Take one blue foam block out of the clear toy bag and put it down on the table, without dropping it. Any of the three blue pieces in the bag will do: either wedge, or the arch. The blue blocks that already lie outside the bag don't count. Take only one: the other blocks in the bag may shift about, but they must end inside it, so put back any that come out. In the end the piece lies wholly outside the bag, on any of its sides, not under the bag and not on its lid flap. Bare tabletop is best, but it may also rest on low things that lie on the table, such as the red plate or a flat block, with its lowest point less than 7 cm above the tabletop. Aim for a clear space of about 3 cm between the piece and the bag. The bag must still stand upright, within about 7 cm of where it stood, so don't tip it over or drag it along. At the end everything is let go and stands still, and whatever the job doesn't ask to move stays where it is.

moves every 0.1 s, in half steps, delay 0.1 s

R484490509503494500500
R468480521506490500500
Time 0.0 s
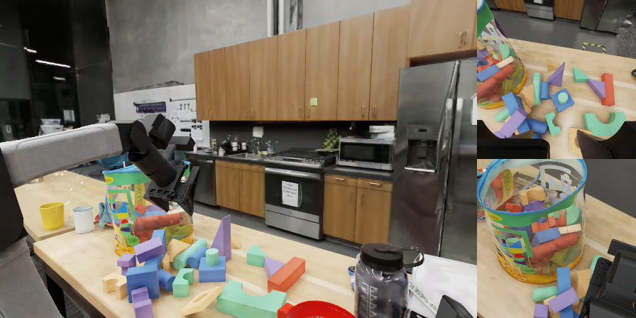C509 R463557420533567566589501455074

R449468533510484499500
R433460542511478498500
R446472533508484500500
R449472533508486500494
R446472538508486500494
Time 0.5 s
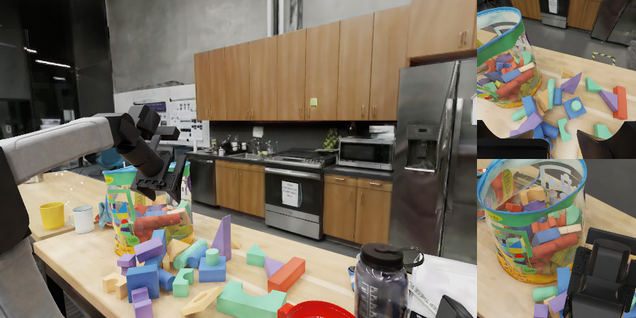C509 R453550427525562575594502467071

R435470545510482502500
R432470550510480502500
R437474552508482500500
R435474553508482500500
R454486539506488500500
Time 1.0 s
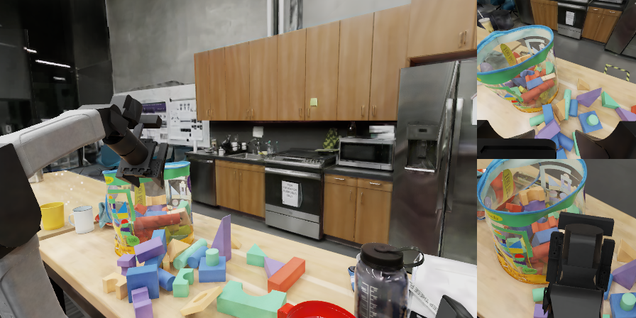C509 R439542436512555583599503483068

R457486539506490500500
R453484543506488500500
R438478554508484500500
R453488543506488500500
R454490544506490500495
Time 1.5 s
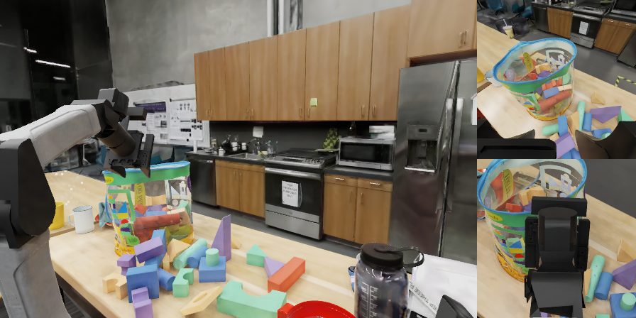C509 R428536443503549587600503495068

R449490548506488500495
R435486559507484499500
R451492547506488500500
R454496547504490499500
R451496550506488497500
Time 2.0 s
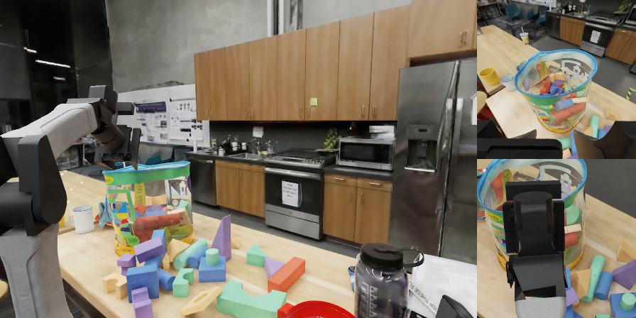C509 R417532452494545589600503505062

R442492558507486499500
R454500544504490499500
R464502538503492497500
R469502534503492497500
R467500535503492497500
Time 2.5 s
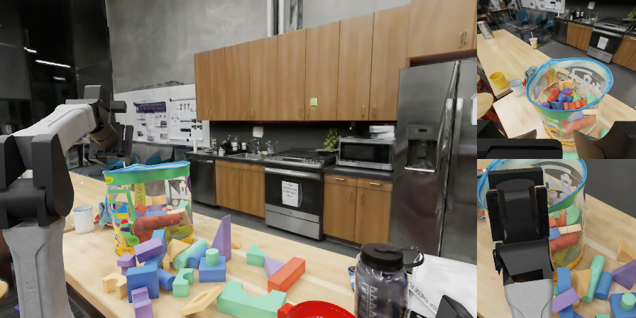C509 R410530459489541591599503511062

R466504534503492497500
R475510526500494497500
R478512523499494496500
R482510522499494496500
R480510523500494497500
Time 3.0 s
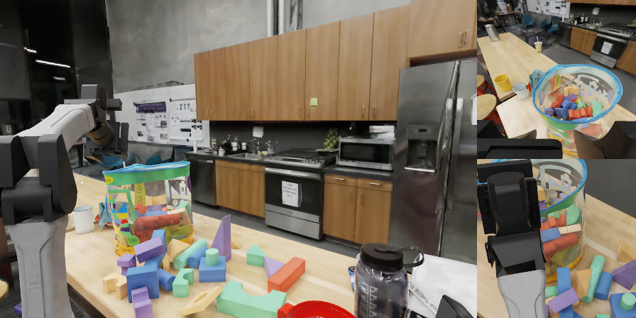C509 R405528463485538591599502515062

R479514522499494499500
R478514520497494497500
R478514520497494497500
R482514516
R488518511
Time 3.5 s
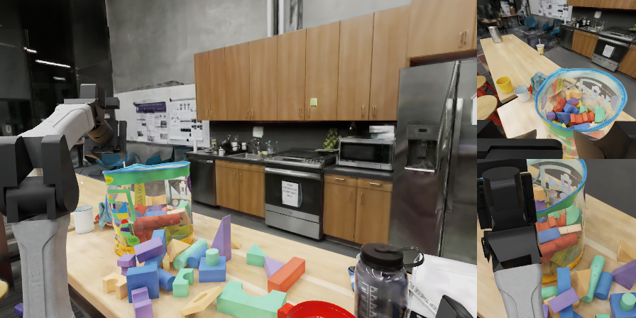C509 R403527465484537592599501517062

R492520510
R492522510
R492520510
R492522510
R493518507
R493514504
R496506501
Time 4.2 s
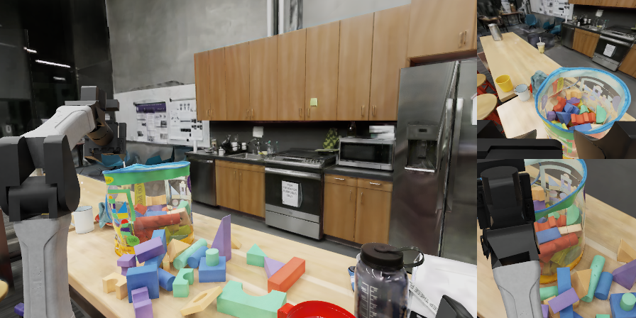C509 R402530466484538591598500518062

hold
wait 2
R490502509504492496500
R479502519508482490500
R467504532513472485493
R458508543515464481493
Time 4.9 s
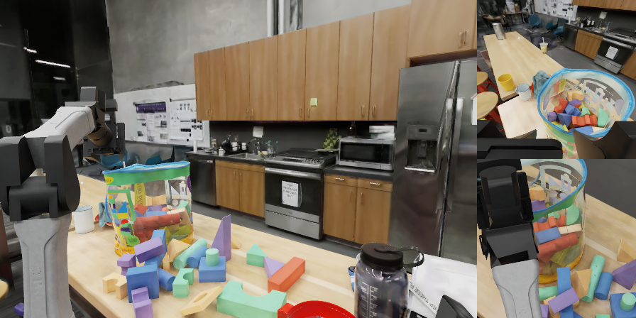C509 R400529468479537591597496524059

R452508549518458478493
R449504551521456476500
R449498551524454476492
R448490550528454477500
R450498546527458479489
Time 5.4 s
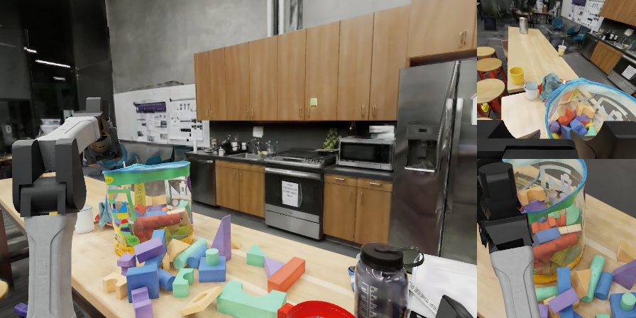C509 R392534478461534585586481547045

R454508542522466483493
R461512535518472487495
R473516527515482492496
R484512518512490495494
R489512512510494499500
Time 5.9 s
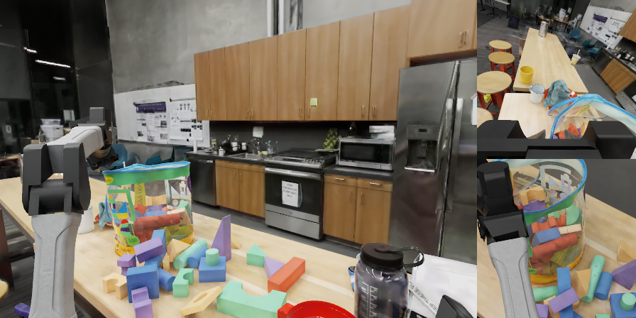C509 R386539485449530581575470558031

R492516510506498500500
R494516505
R497510503
R497510500
R499512499
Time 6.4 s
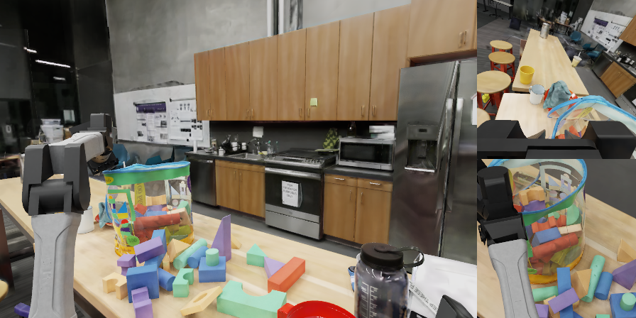C509 R385542486449530581575469559032

R500508497
R500496494504500502490
R500486494506500500490
R500484494
R501492489
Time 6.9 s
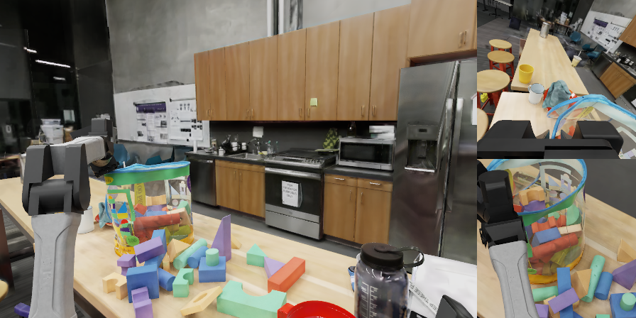C509 R385545487449529581574468559024

R501492489
R501492489
R501490489
R502488490501500501478
R502488493501500501478
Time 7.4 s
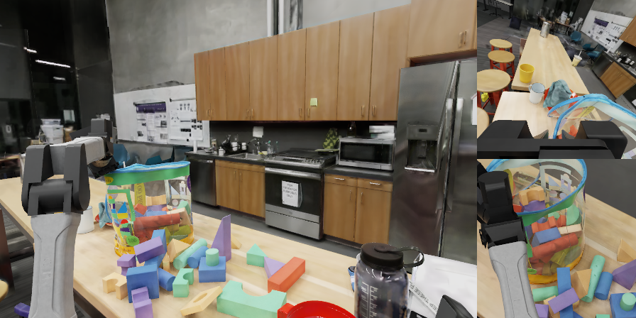C509 R385544486448529581574468559012

R500494494500500503488
R502494496499502501489
R503494497499502501489
R503494497
R503494497
R503496497
R501494499
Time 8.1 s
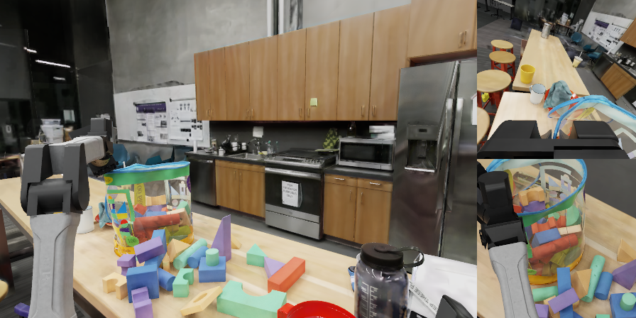C509 R384544486448529580574469560011

R501494499
R500496500
R501496501
R501496501
R501496501
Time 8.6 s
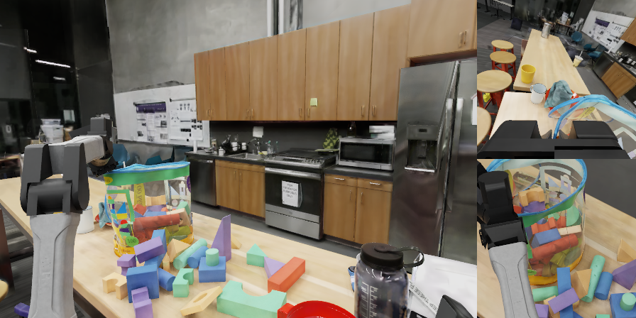C509 R384544485448530580574469560010

R501496501
R500496503
R500496503
R500496503
R500496503
R506496486503488500490
R514496468503476500490
R522496447503464500490
R529498433503454500492
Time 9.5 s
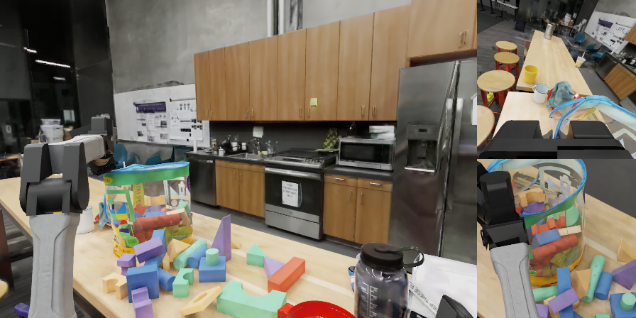C509 R385544482442530576571471565008

R536498432504446499493
R530498432507440499494
R516500429508432500500
R506500427508432500500
R490498439508442500500
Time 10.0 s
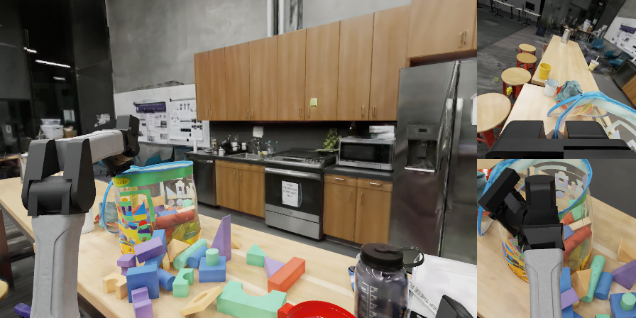C509 R399543472427531562555472579003

R490498444507448502500
R489498456507452505497
R489498467508456506497
R494498476510460508497
R492498480510464508497
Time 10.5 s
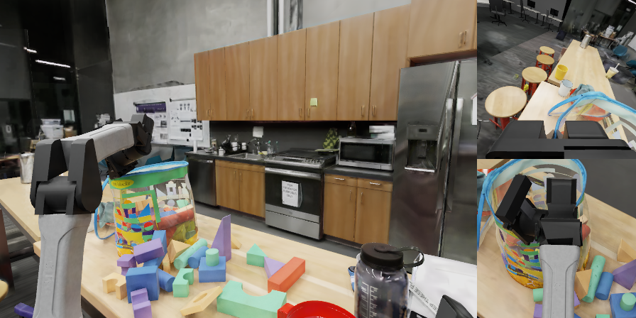C509 R402543465418533548540473587003

R491498481510464508497
R488498481509466510498
R490498482508468512497
R485498484508472512497
R485498487506474513497
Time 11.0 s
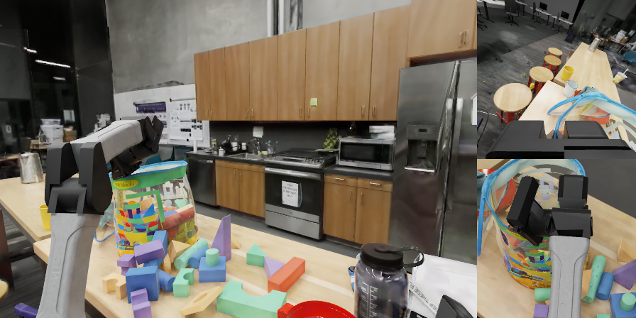C509 R405543462415534540531471591003

R485498489506474513497
R485498492506478513497
R483498496508480515497
R480498496506482516498
R479498498505484514497
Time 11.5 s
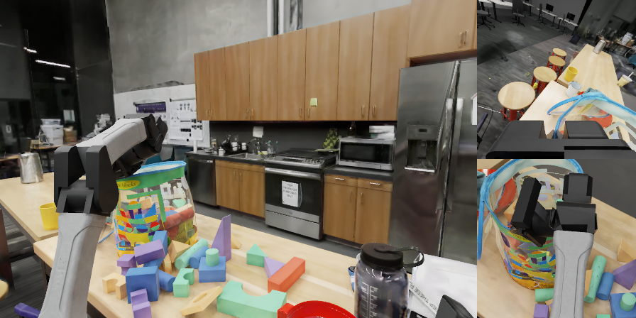C509 R405543461413534536527470592003

R479496500505484514498
R479496500503484516497
R479496500503486516497
R482498501504488513497
R484498501502490511497
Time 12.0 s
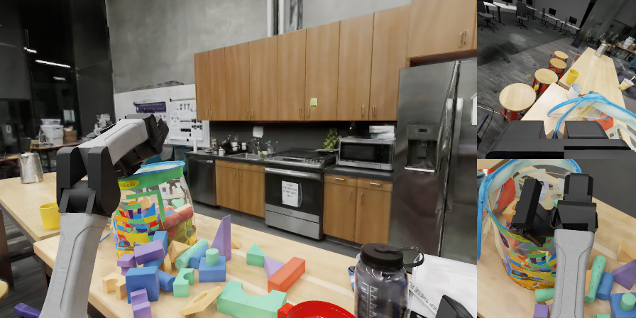C509 R404542461411531534524470592003

R487500501501492510497
R492502500500496506497
R497504503
R501506501
R501506501
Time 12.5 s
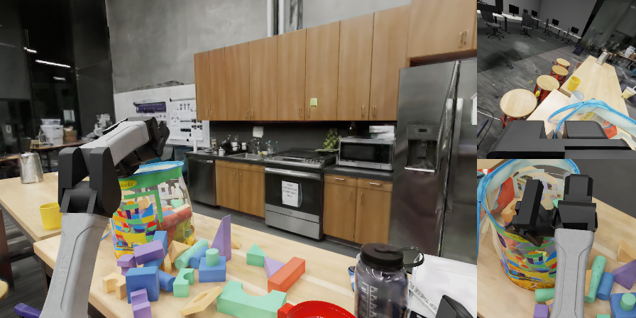C509 R403541461408525530522469593003

R501506501
R501506501
R504506502
R504506502
R506506500
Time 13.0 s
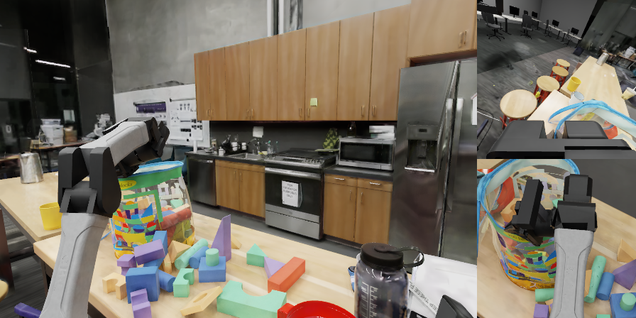C509 R402541461408525530522469593003

R506506500
R506506500499504496520
R506506500499504496520
R506506500499504496518
R508498500
R510492499
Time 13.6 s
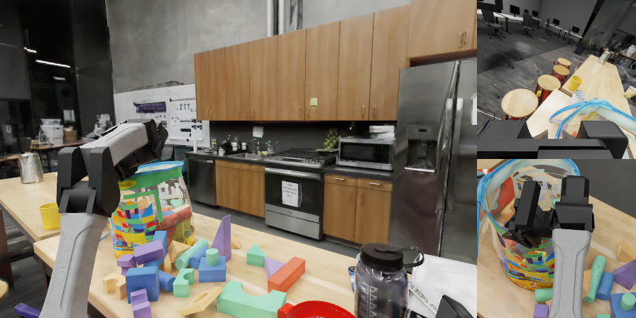C509 R401543461408527530522470593023

R509490498
R507490496
R506472489500504500500
R505458485500506500500
R506440489497518500506
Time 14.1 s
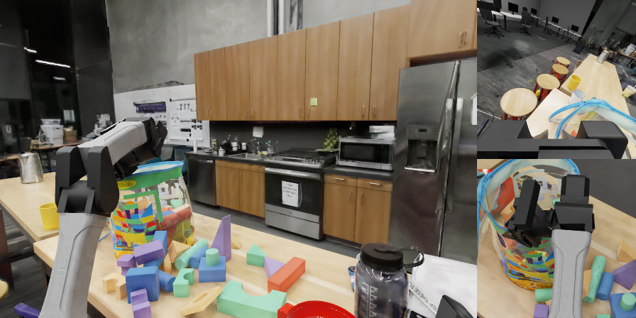C509 R402541461409527531523470593023

R509428492496528498506
R509436510494540497505
R510456532494546497500
R509486554489552497500
R508506568487554498500
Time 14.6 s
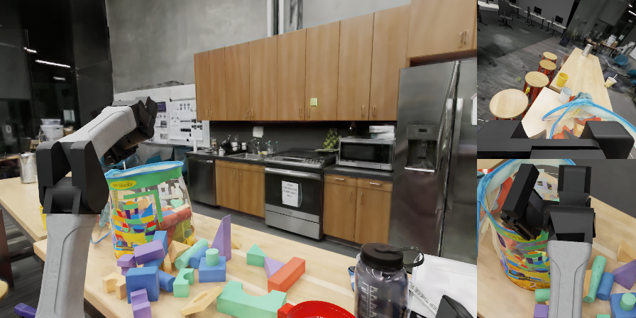C509 R404529461421531553544470584029

R510516577487556498500
R513516574487556498500
R515512576492556497500
R515516579492556497500
R514534593489556497500
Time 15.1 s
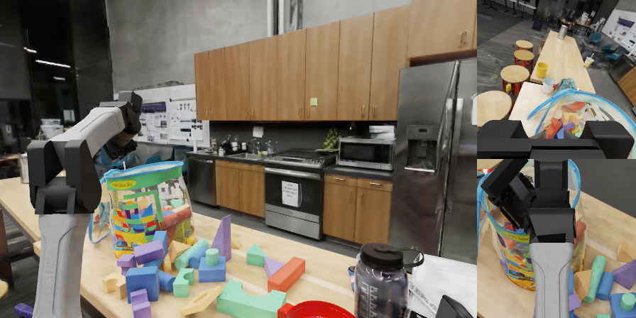C509 R404529470440536572566472570029

R512558603486556496500
R513562583485542498500
R511580571483528496507
R508584563485518498507
R504590564485514498500
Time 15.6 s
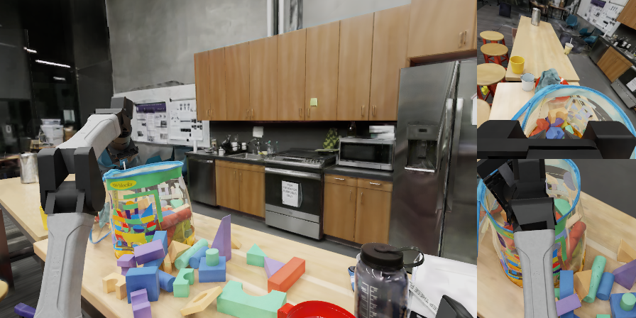C509 R406537484459541581580474554037

R496574552489508499500
R495582545485504498510
R497588535482502498510
R500600535479502498506
R499590525480500496500
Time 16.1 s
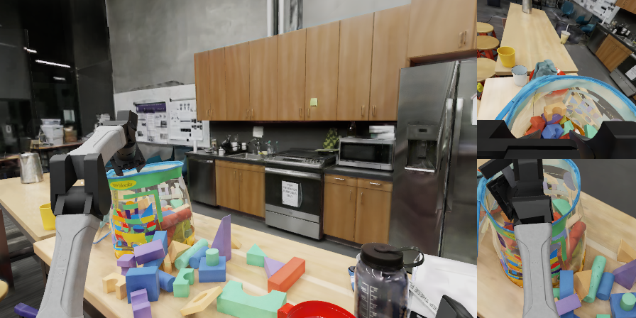C509 R407549491464548580582477552047

R504600513472502496515
R510604502468502494515
R514604495468504494507
R513590494472502496500
R508590490472500496510
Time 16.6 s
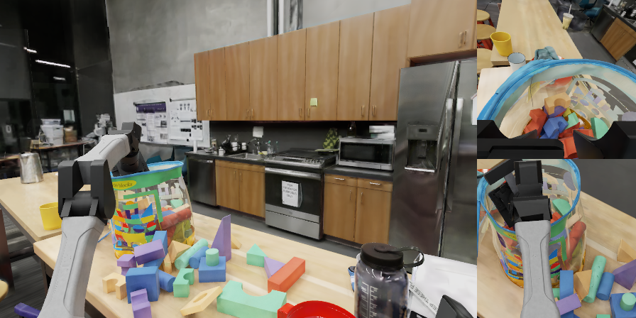C509 R408559491466557575583480552061

R505592490470500497509
R505596490469500496505
R505592490470500497500
R505578490476500497500
R503562492479498498500
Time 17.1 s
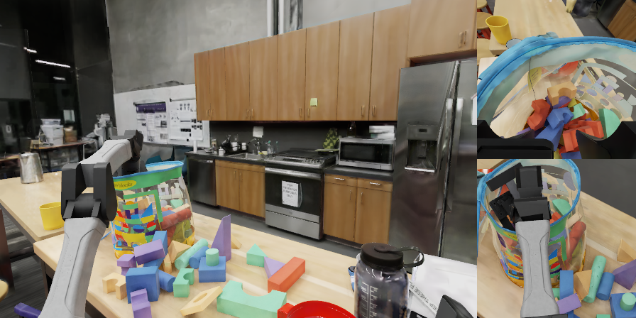C509 R409568489468565569583485553070

R502558493480498499500
R500560492480498499500
R501564489480498499500
R501566489479498500500
R499562490480498499500
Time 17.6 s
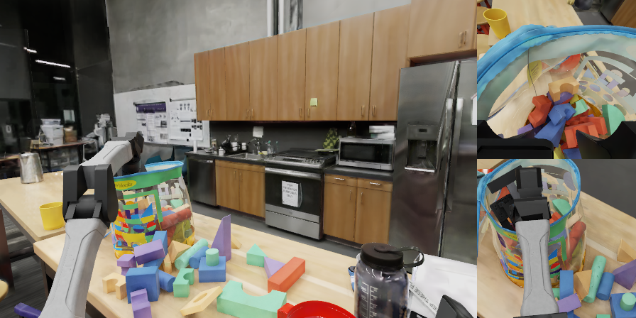C509 R409570488469568566583486553070

R500554494484498501500
R500550497486498499500
R500550497486498499500
R500550497487498501500
R500548497487498501500
R500546497487498501500
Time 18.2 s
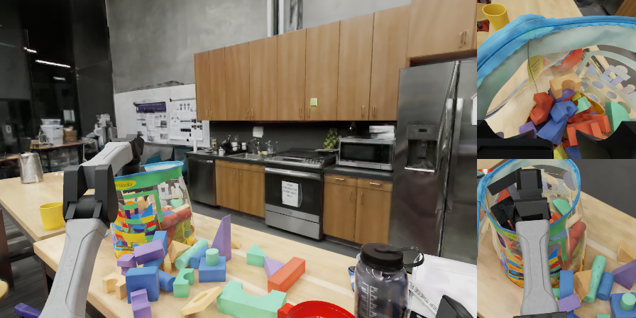C509 R409573487469570564583488554070

R500532500492498500500
R499516499
R497496500
R496482501
R497480503507498502500
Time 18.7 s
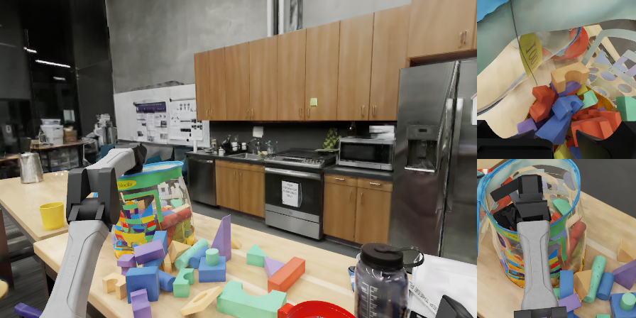C509 R409579487469574559583491554070

R497482503504498502500
R497482503
R500484503
hold
R500510497
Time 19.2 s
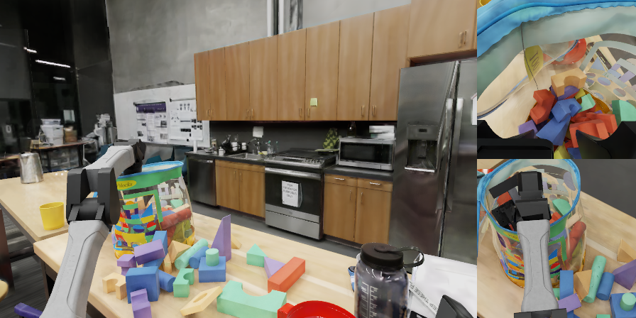C509 R409576488468572561583490555070

R501510499
R501510499
R500520492493500498500
R502530485489500499500
R504542480485500498500
R504544478482500498500
R502536482485500498500
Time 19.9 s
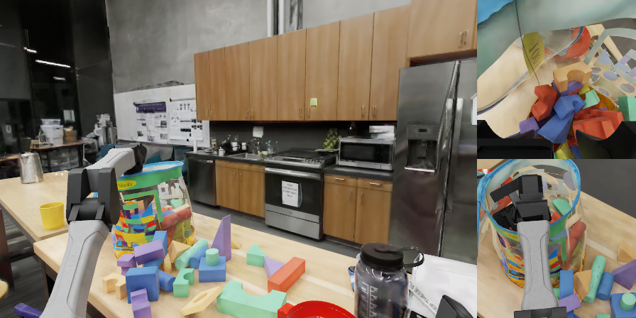C509 R409580485468576557583493556070

R501540486486500499500
R499544490486500499500
R496546496487498501500
R494542497489498499500
R494536500492498500500
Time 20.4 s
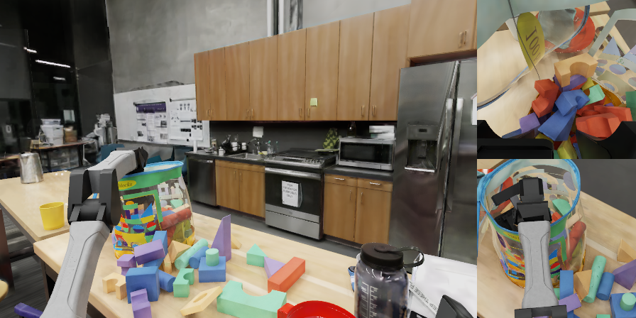C509 R409586484468579552583496556070

R493524504
R494516508499498501500
R494514511
R492516512500498503500
R492512510
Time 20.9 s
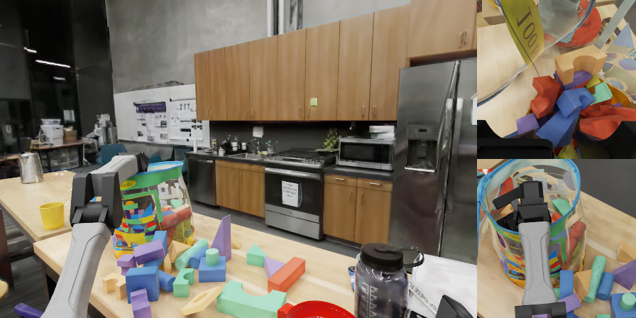C509 R409589485468580550582498557070

R494506505
R494502505
R496500504
R496500504
R497500506
R497502506
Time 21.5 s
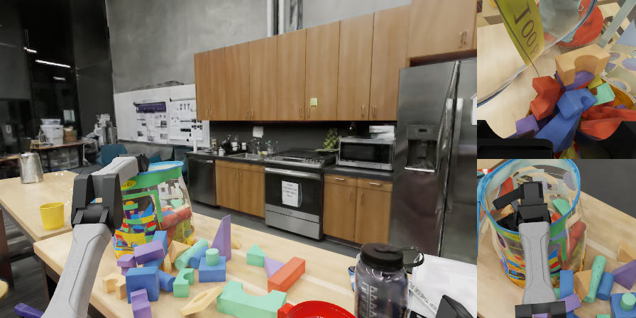C509 R409589485467580550582498557070

R498502504
hold
hold
R500502500500500500460
R500502500500500500460
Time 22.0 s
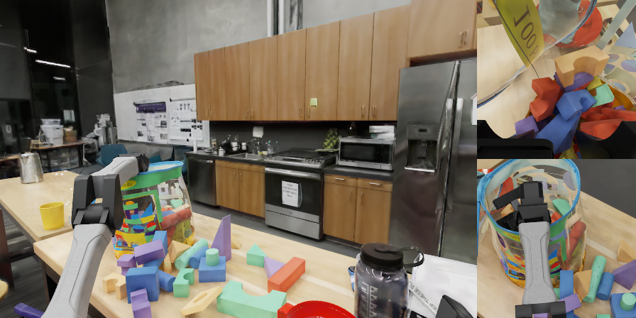C509 R409589485467580550582498557057

R500502500500500500460
R503502500500502500460
R503502500500502500460
R501502501500502500460
hold
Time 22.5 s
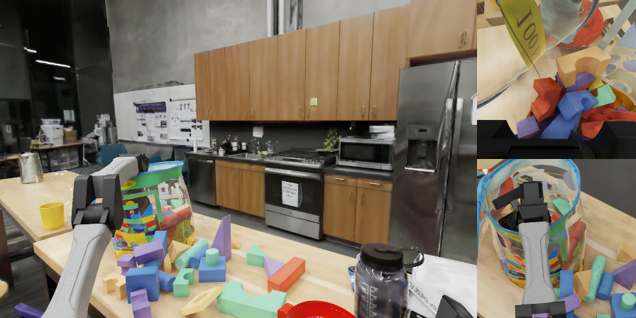C509 R408589485466580550582499557046

hold
hold
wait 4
R501488504504500499490
R502474509510500499490
R501454516518500499490
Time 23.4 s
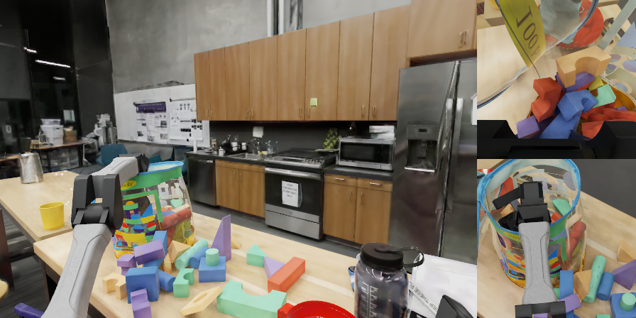C509 R408589485466580550582499557046

R499432525527500500490
R498400534537500502490
R501368543548500502490
R502326541559500503490
R501332534557498503460
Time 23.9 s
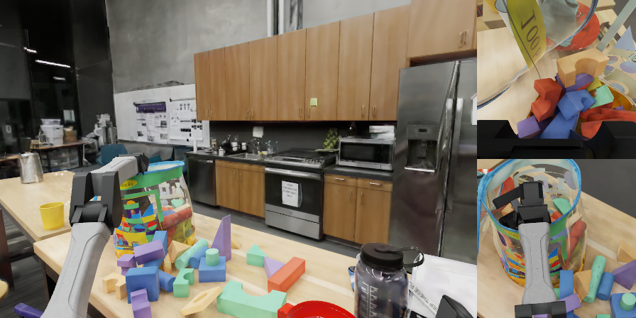C509 R409587487467576556583495556041

R499348525548498502460
R499342514545496502464
R501338504545496502464
R503320494548496502465
R502336493542496502490
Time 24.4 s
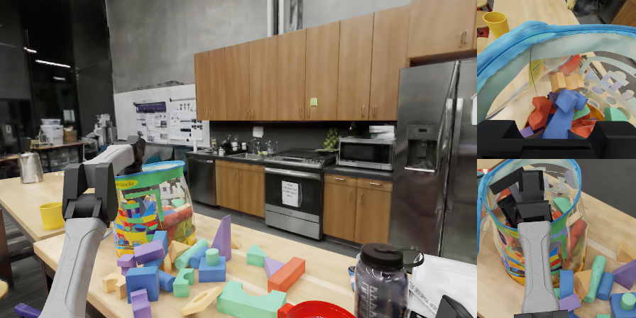C509 R410566491467562572584484552036

R502314485551496502490
R496346487542494502490
R493336474542492502490
R497334455540492502490
R502328436537492502490
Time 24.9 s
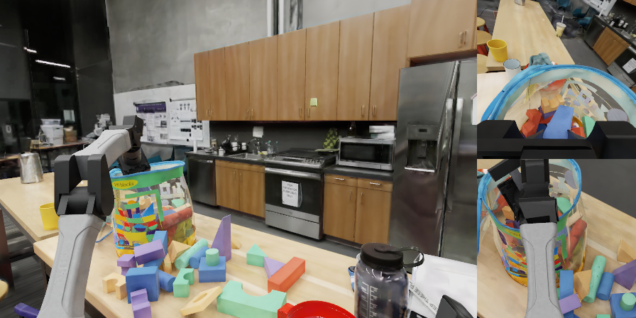C509 R412547490468547582584475548036

R499356442531492502490
R499360436530492500490
R503374435524494500490
R505392437518494499490
R505398437518494499490
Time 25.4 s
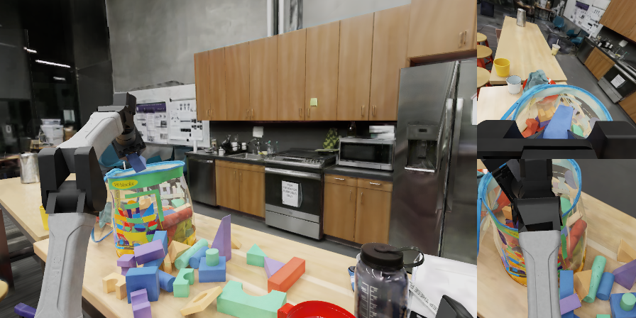C509 R412527483466534588584469544036

R500418443513494499490
R497434449510494499490
R494448457507494499490
R493460463504494499490
R495462464504494499490
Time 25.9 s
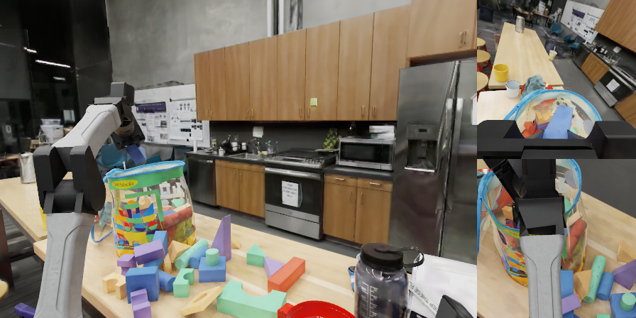C509 R413522481467531589584468543035

R495460464506494497490
R494460470507494499490
R497466476507496499490
R498476486
R500494497
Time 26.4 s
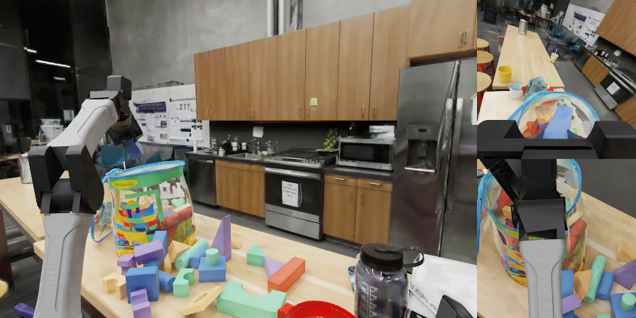C509 R412515476464527589583465544035

R500510506
R501518507
R502520509
R501518510
R502518509
R501516507
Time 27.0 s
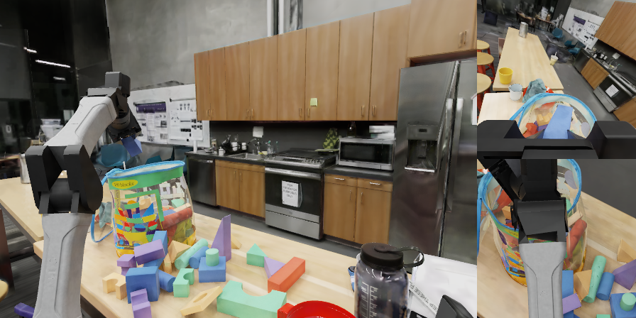C509 R412515475464527589583465544035

R501514507
R501510507
R501500504
R500500506
R494500484499496501490
R485502462499490501490
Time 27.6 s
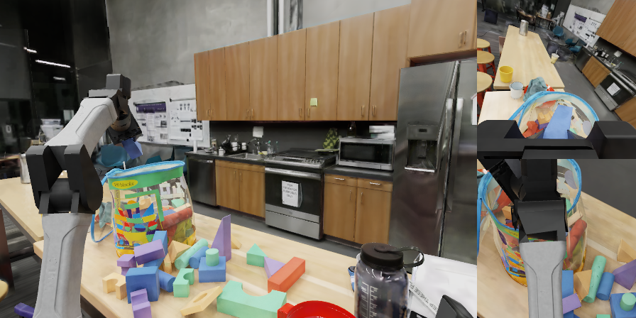C509 R412517476464529589583466545035

R476502435497484503490
R469480409503480503490
R472448415511480503490
R468440411515478505490
R465452410513478505490
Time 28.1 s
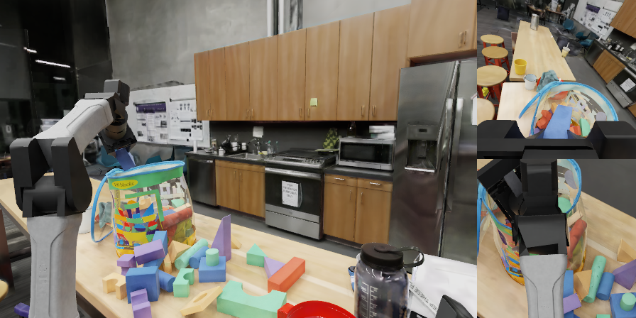C509 R409521464456534583579471554035

R461480403504476504490
R469482431503480503490
R471496432498482504490
R468512426493482504490
R463530412487482506490
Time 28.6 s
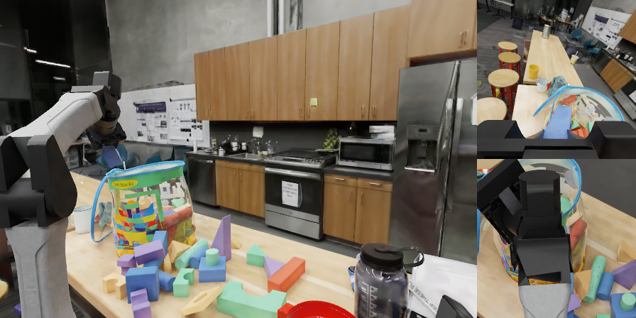C509 R405522451447534578574474562035

R468516426491484505490
R470528440487488509490
R475546455480494510490
R476570462473498511490
R479578473471502513490
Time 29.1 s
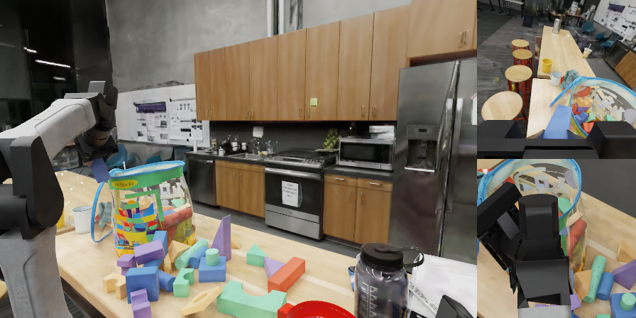C509 R401535441442543569572487568035

R482576484472504514490
R486568491477506513490
R487534495488506511490
R489534499492506510490
R490544504492506510490
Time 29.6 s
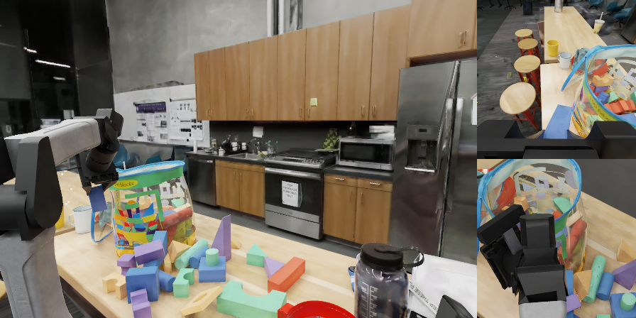C509 R400549440442552563575501567034

R490564504490506509490
R493544501494504508490
R494542505498504507490
R494544511501504507490
R494562511498504507490
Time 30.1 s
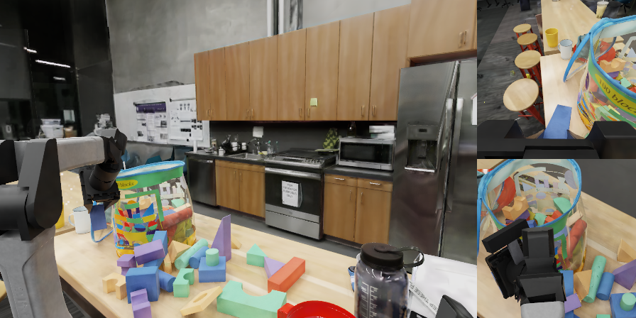C509 R400564440443556560576509564034

R495544507500504506490
R495542513503504506490
R495548515505504506490
R496568514504504504490
R497550511
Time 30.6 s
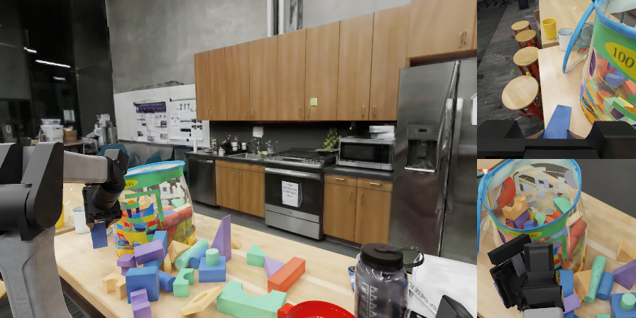C509 R400578439443557558577513562034

R496548517504502504490
R498550521508502503490
R498552518507502505490
R498560513
R498556515506502503490
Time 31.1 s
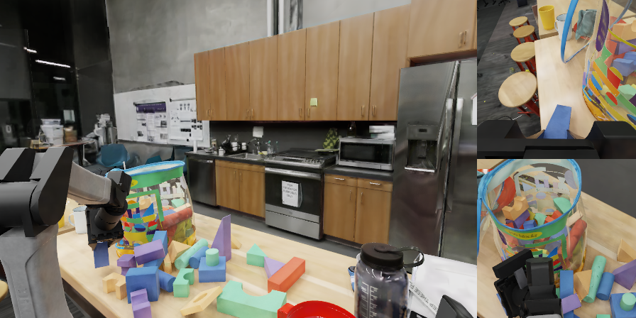C509 R400592439443558558577515562034

R496542517508500503490
R495534515508500503490
R495518515508500503490
R495510513508500503490
R497502511506500503527
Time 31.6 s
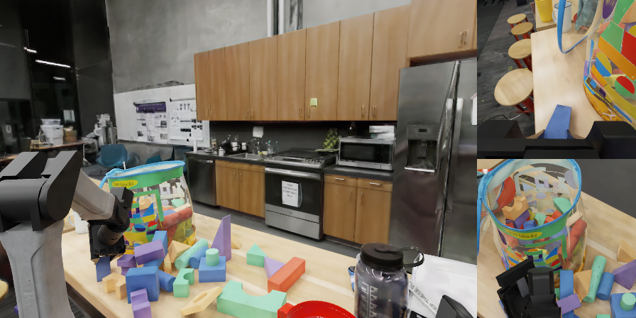C509 R400600441443557559577514562034

R497504506503500503527
R497504503501500501526
R499506499499502501506
R499510496
R499510496
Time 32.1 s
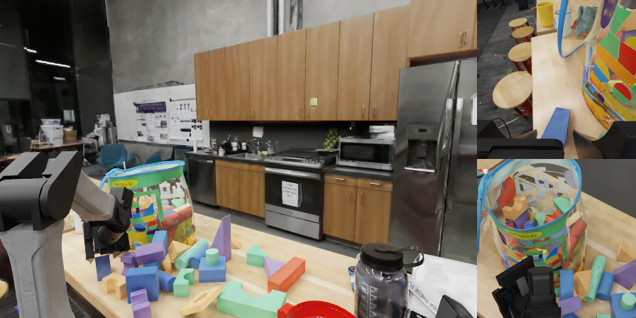C509 R399599442442555560577512563060

R499508496
R500508497
R500508497
R509488486
R518468478
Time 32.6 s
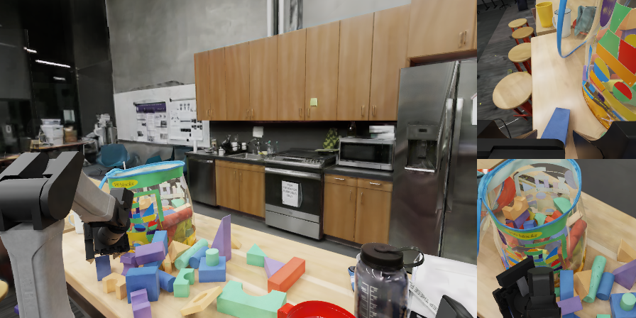C509 R399599442442555560577513562060

R530440465
R539412457
R537398458
R529390463507494499500
R511416474508490500500
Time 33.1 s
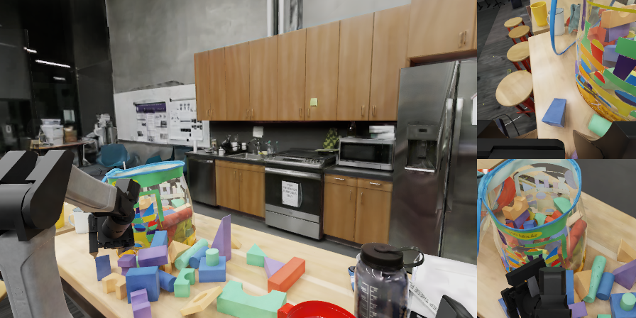C509 R408588436445557561580515558060

R500446479506490500500
R494468487506490500500
R493472493506492500500
R494468500510492499500
R494466503511492501500
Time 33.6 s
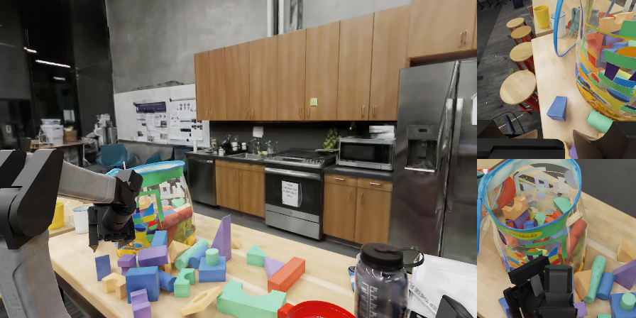C509 R408587433444558559579517559060

R496466504511494501500
R497468506511496501500
R498480504507498499500
R500492503
hold
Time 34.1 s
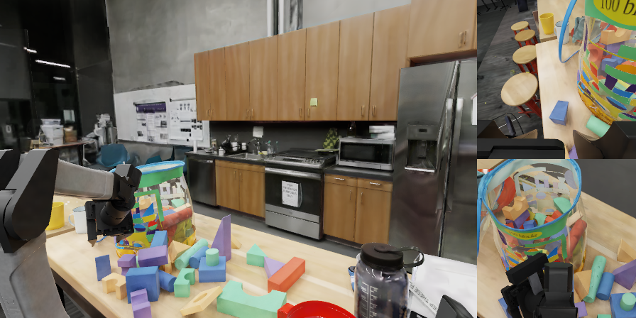C509 R407582434442555560577513562060

R500506500
R500506500
R500506500
R503506500
R503506500
R503506500
R500504500
R500504500
R501504501
R511498498491514505500
R520492495485528511500
R527486491481540515500
R532478490479546516500
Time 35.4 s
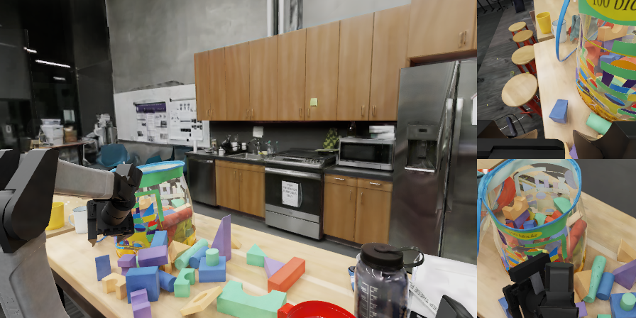C509 R409583433445557561582520554060

R532470490479548516500
R530464489479550516500
R532464490481552517500
R532468487478552517500
R532474485478552517500
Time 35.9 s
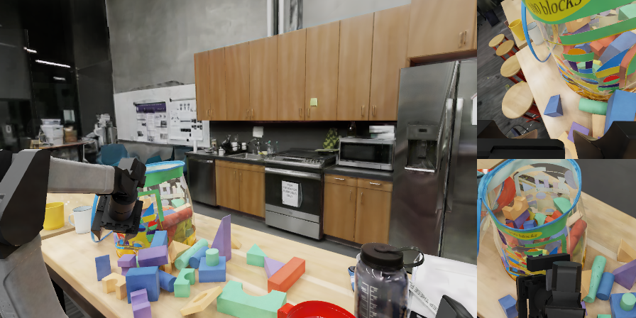C509 R414579431459562567591533525060

R532476485478552517500
R532480485478552517500
R532480485478552517500
R532482487478552517500
R533484486478552517500
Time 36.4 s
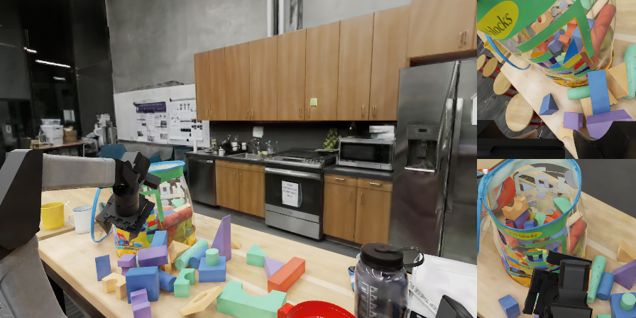C509 R420576430473568568590543492060

R533490486478552517500
R533496486476552519500
R532502487476550519500
R532504490476550519500
R533510492475550520495
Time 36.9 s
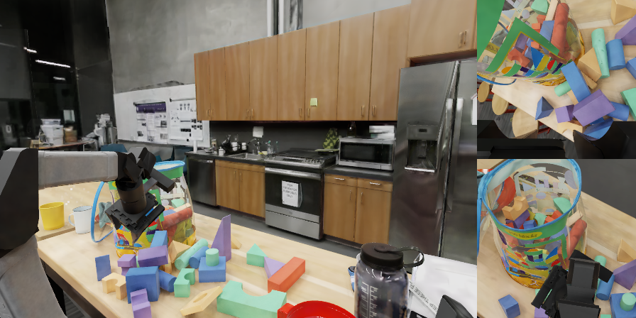C509 R426575428486575565578549461060

R532514490474552519495
R533516492474552519500
R532518490475552517500
R533518492476550519500
R533518492478550517500
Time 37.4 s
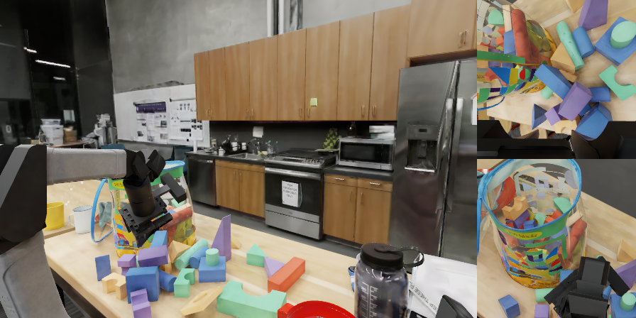C509 R432578426495583555557547433055

R523510495484538512500
R520508495485534511500
R519506497487532509500
R520508498487532509500
R517508498488524508500
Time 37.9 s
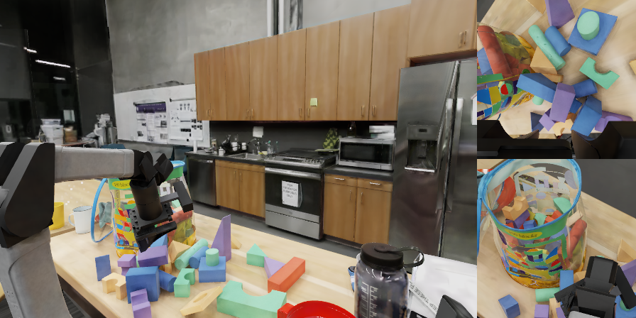C509 R435580426499588547538544418055

R517508498490524509500
R517506498491524508500
R517508498488528508500
R513506499490522507500
R508504500494516505500
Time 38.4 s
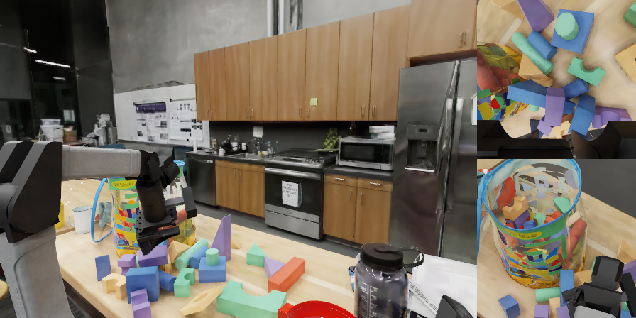C509 R438581425501591540525539411055

R507500499497510503500
R506498500500508500500
R504498502
R504498502
R504498502
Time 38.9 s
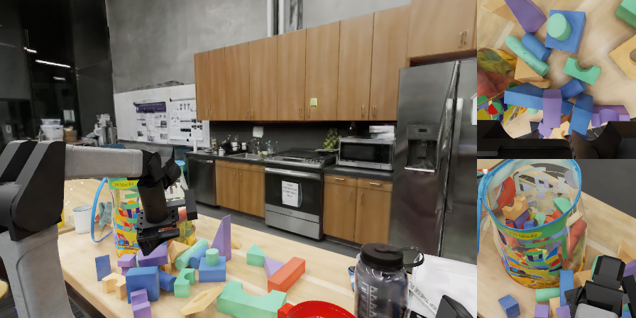C509 R439582425501592539521538410055

hold
hold
hold
R502510511504500502500
R503524521506500503500
R504538529507500505500
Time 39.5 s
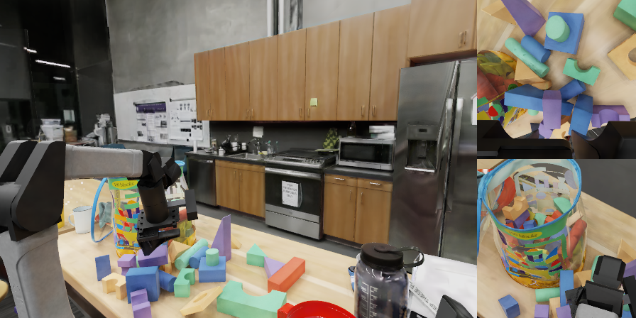C509 R440581426502591540520539410055

R501550528504498504500
R496548522503498506500
R495540521503498506500
R493532519503498506500
R492530518503496506500
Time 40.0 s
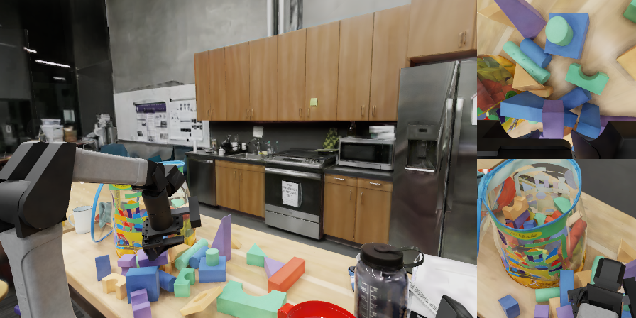C509 R441588430503591542519541411055

R489532515501496504500
R490530509500496506500
R488530508500496506500
R490532509500498506500
R488534508498498507500
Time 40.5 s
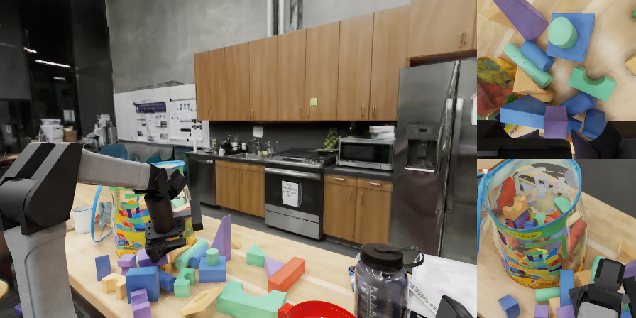C509 R442591432503590543518542411055

R488528505497496506490
R487522504497496506490
R487518501498496504500
R486516499500496506500
R486516499498496504500
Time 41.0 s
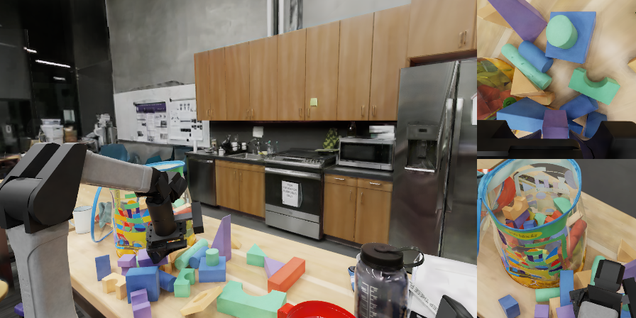C509 R442592433503590543518542411045

R485516498497496506500
R487512498498496504500
R489510499
R494506500500498503478
R497502500499498501478
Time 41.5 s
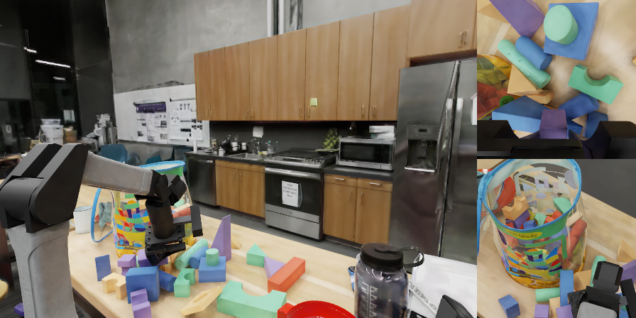C509 R440594432501591542518541411034

R500500503500500500489
R501498501500500500492
R501498501500500500492
R501498501500500500492
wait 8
R499488499
R497478497500498497490
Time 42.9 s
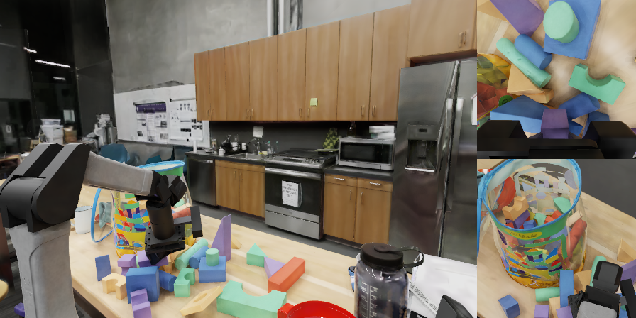C509 R440594433500591542518541411031

R493474507500490494490
R488474514500484492490
R485482522499480490490
R488494522498478489504
R494510514496484490500
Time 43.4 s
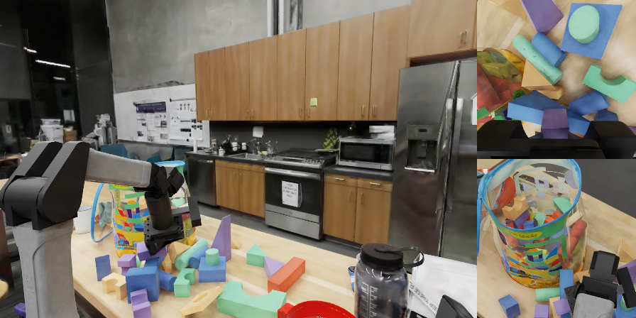C509 R438589437499590544527543414029

R498518507495492491500
R503514500496496493525
R506508500497498494524
R507502499500498494516
R507500499
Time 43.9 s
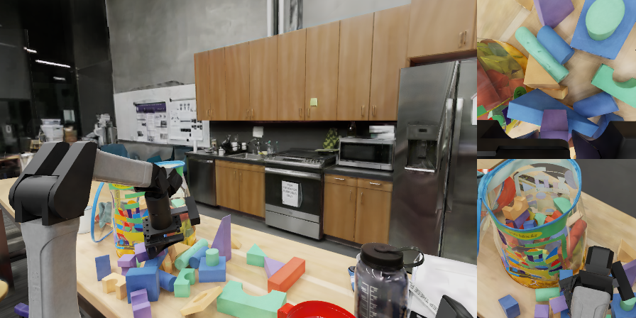C509 R436591438498590542531541414054

R507500499500500494500
R508500500500500494500
R507500499
R505480490
R504460480
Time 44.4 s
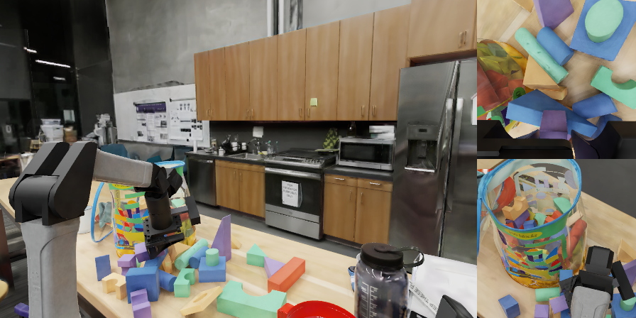C509 R437591438499591542532540414054

R503432468
R501408456
R498400450
R500404446
R498442453
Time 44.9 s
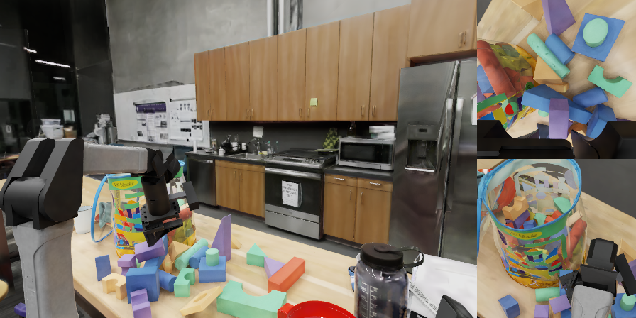C509 R438576435501589545533542416054

R495474462494500503500
R493496471493500504500
R494498478494500503500
R497496484
R496496487
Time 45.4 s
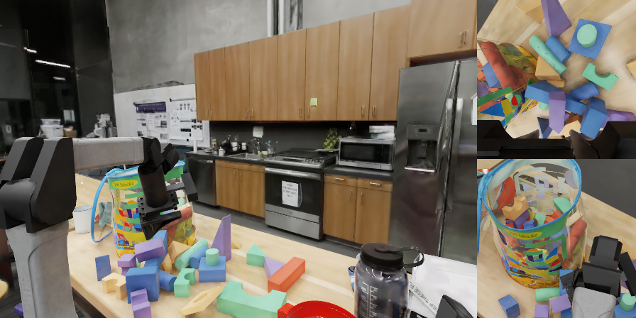C509 R437574431500590543533540415054

R498494489
R499494493
R499494496
hold
hold
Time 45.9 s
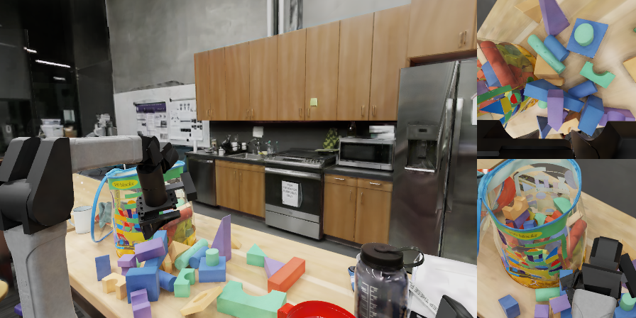C509 R437573430500590543533540415054

hold
hold
hold
hold
hold
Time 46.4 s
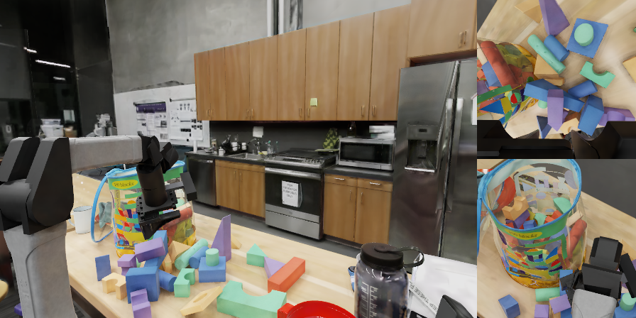C509 R437573430500590543533540415054

hold
hold
hold
hold
hold
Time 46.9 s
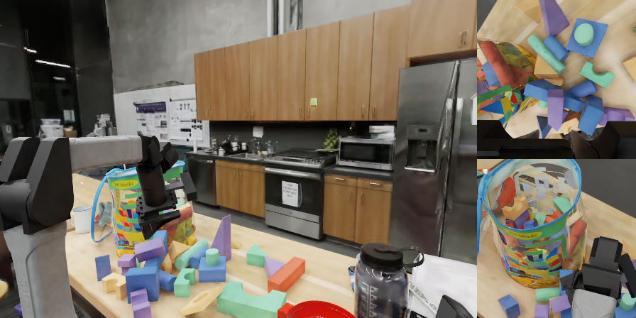C509 R437573430500590543533540415054

hold
hold
hold
hold
hold
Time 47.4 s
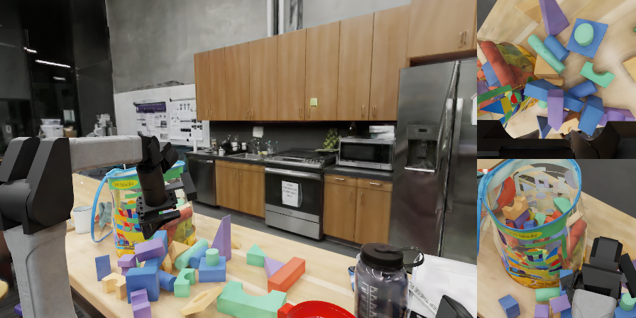C509 R437573430500590543533540415054

done
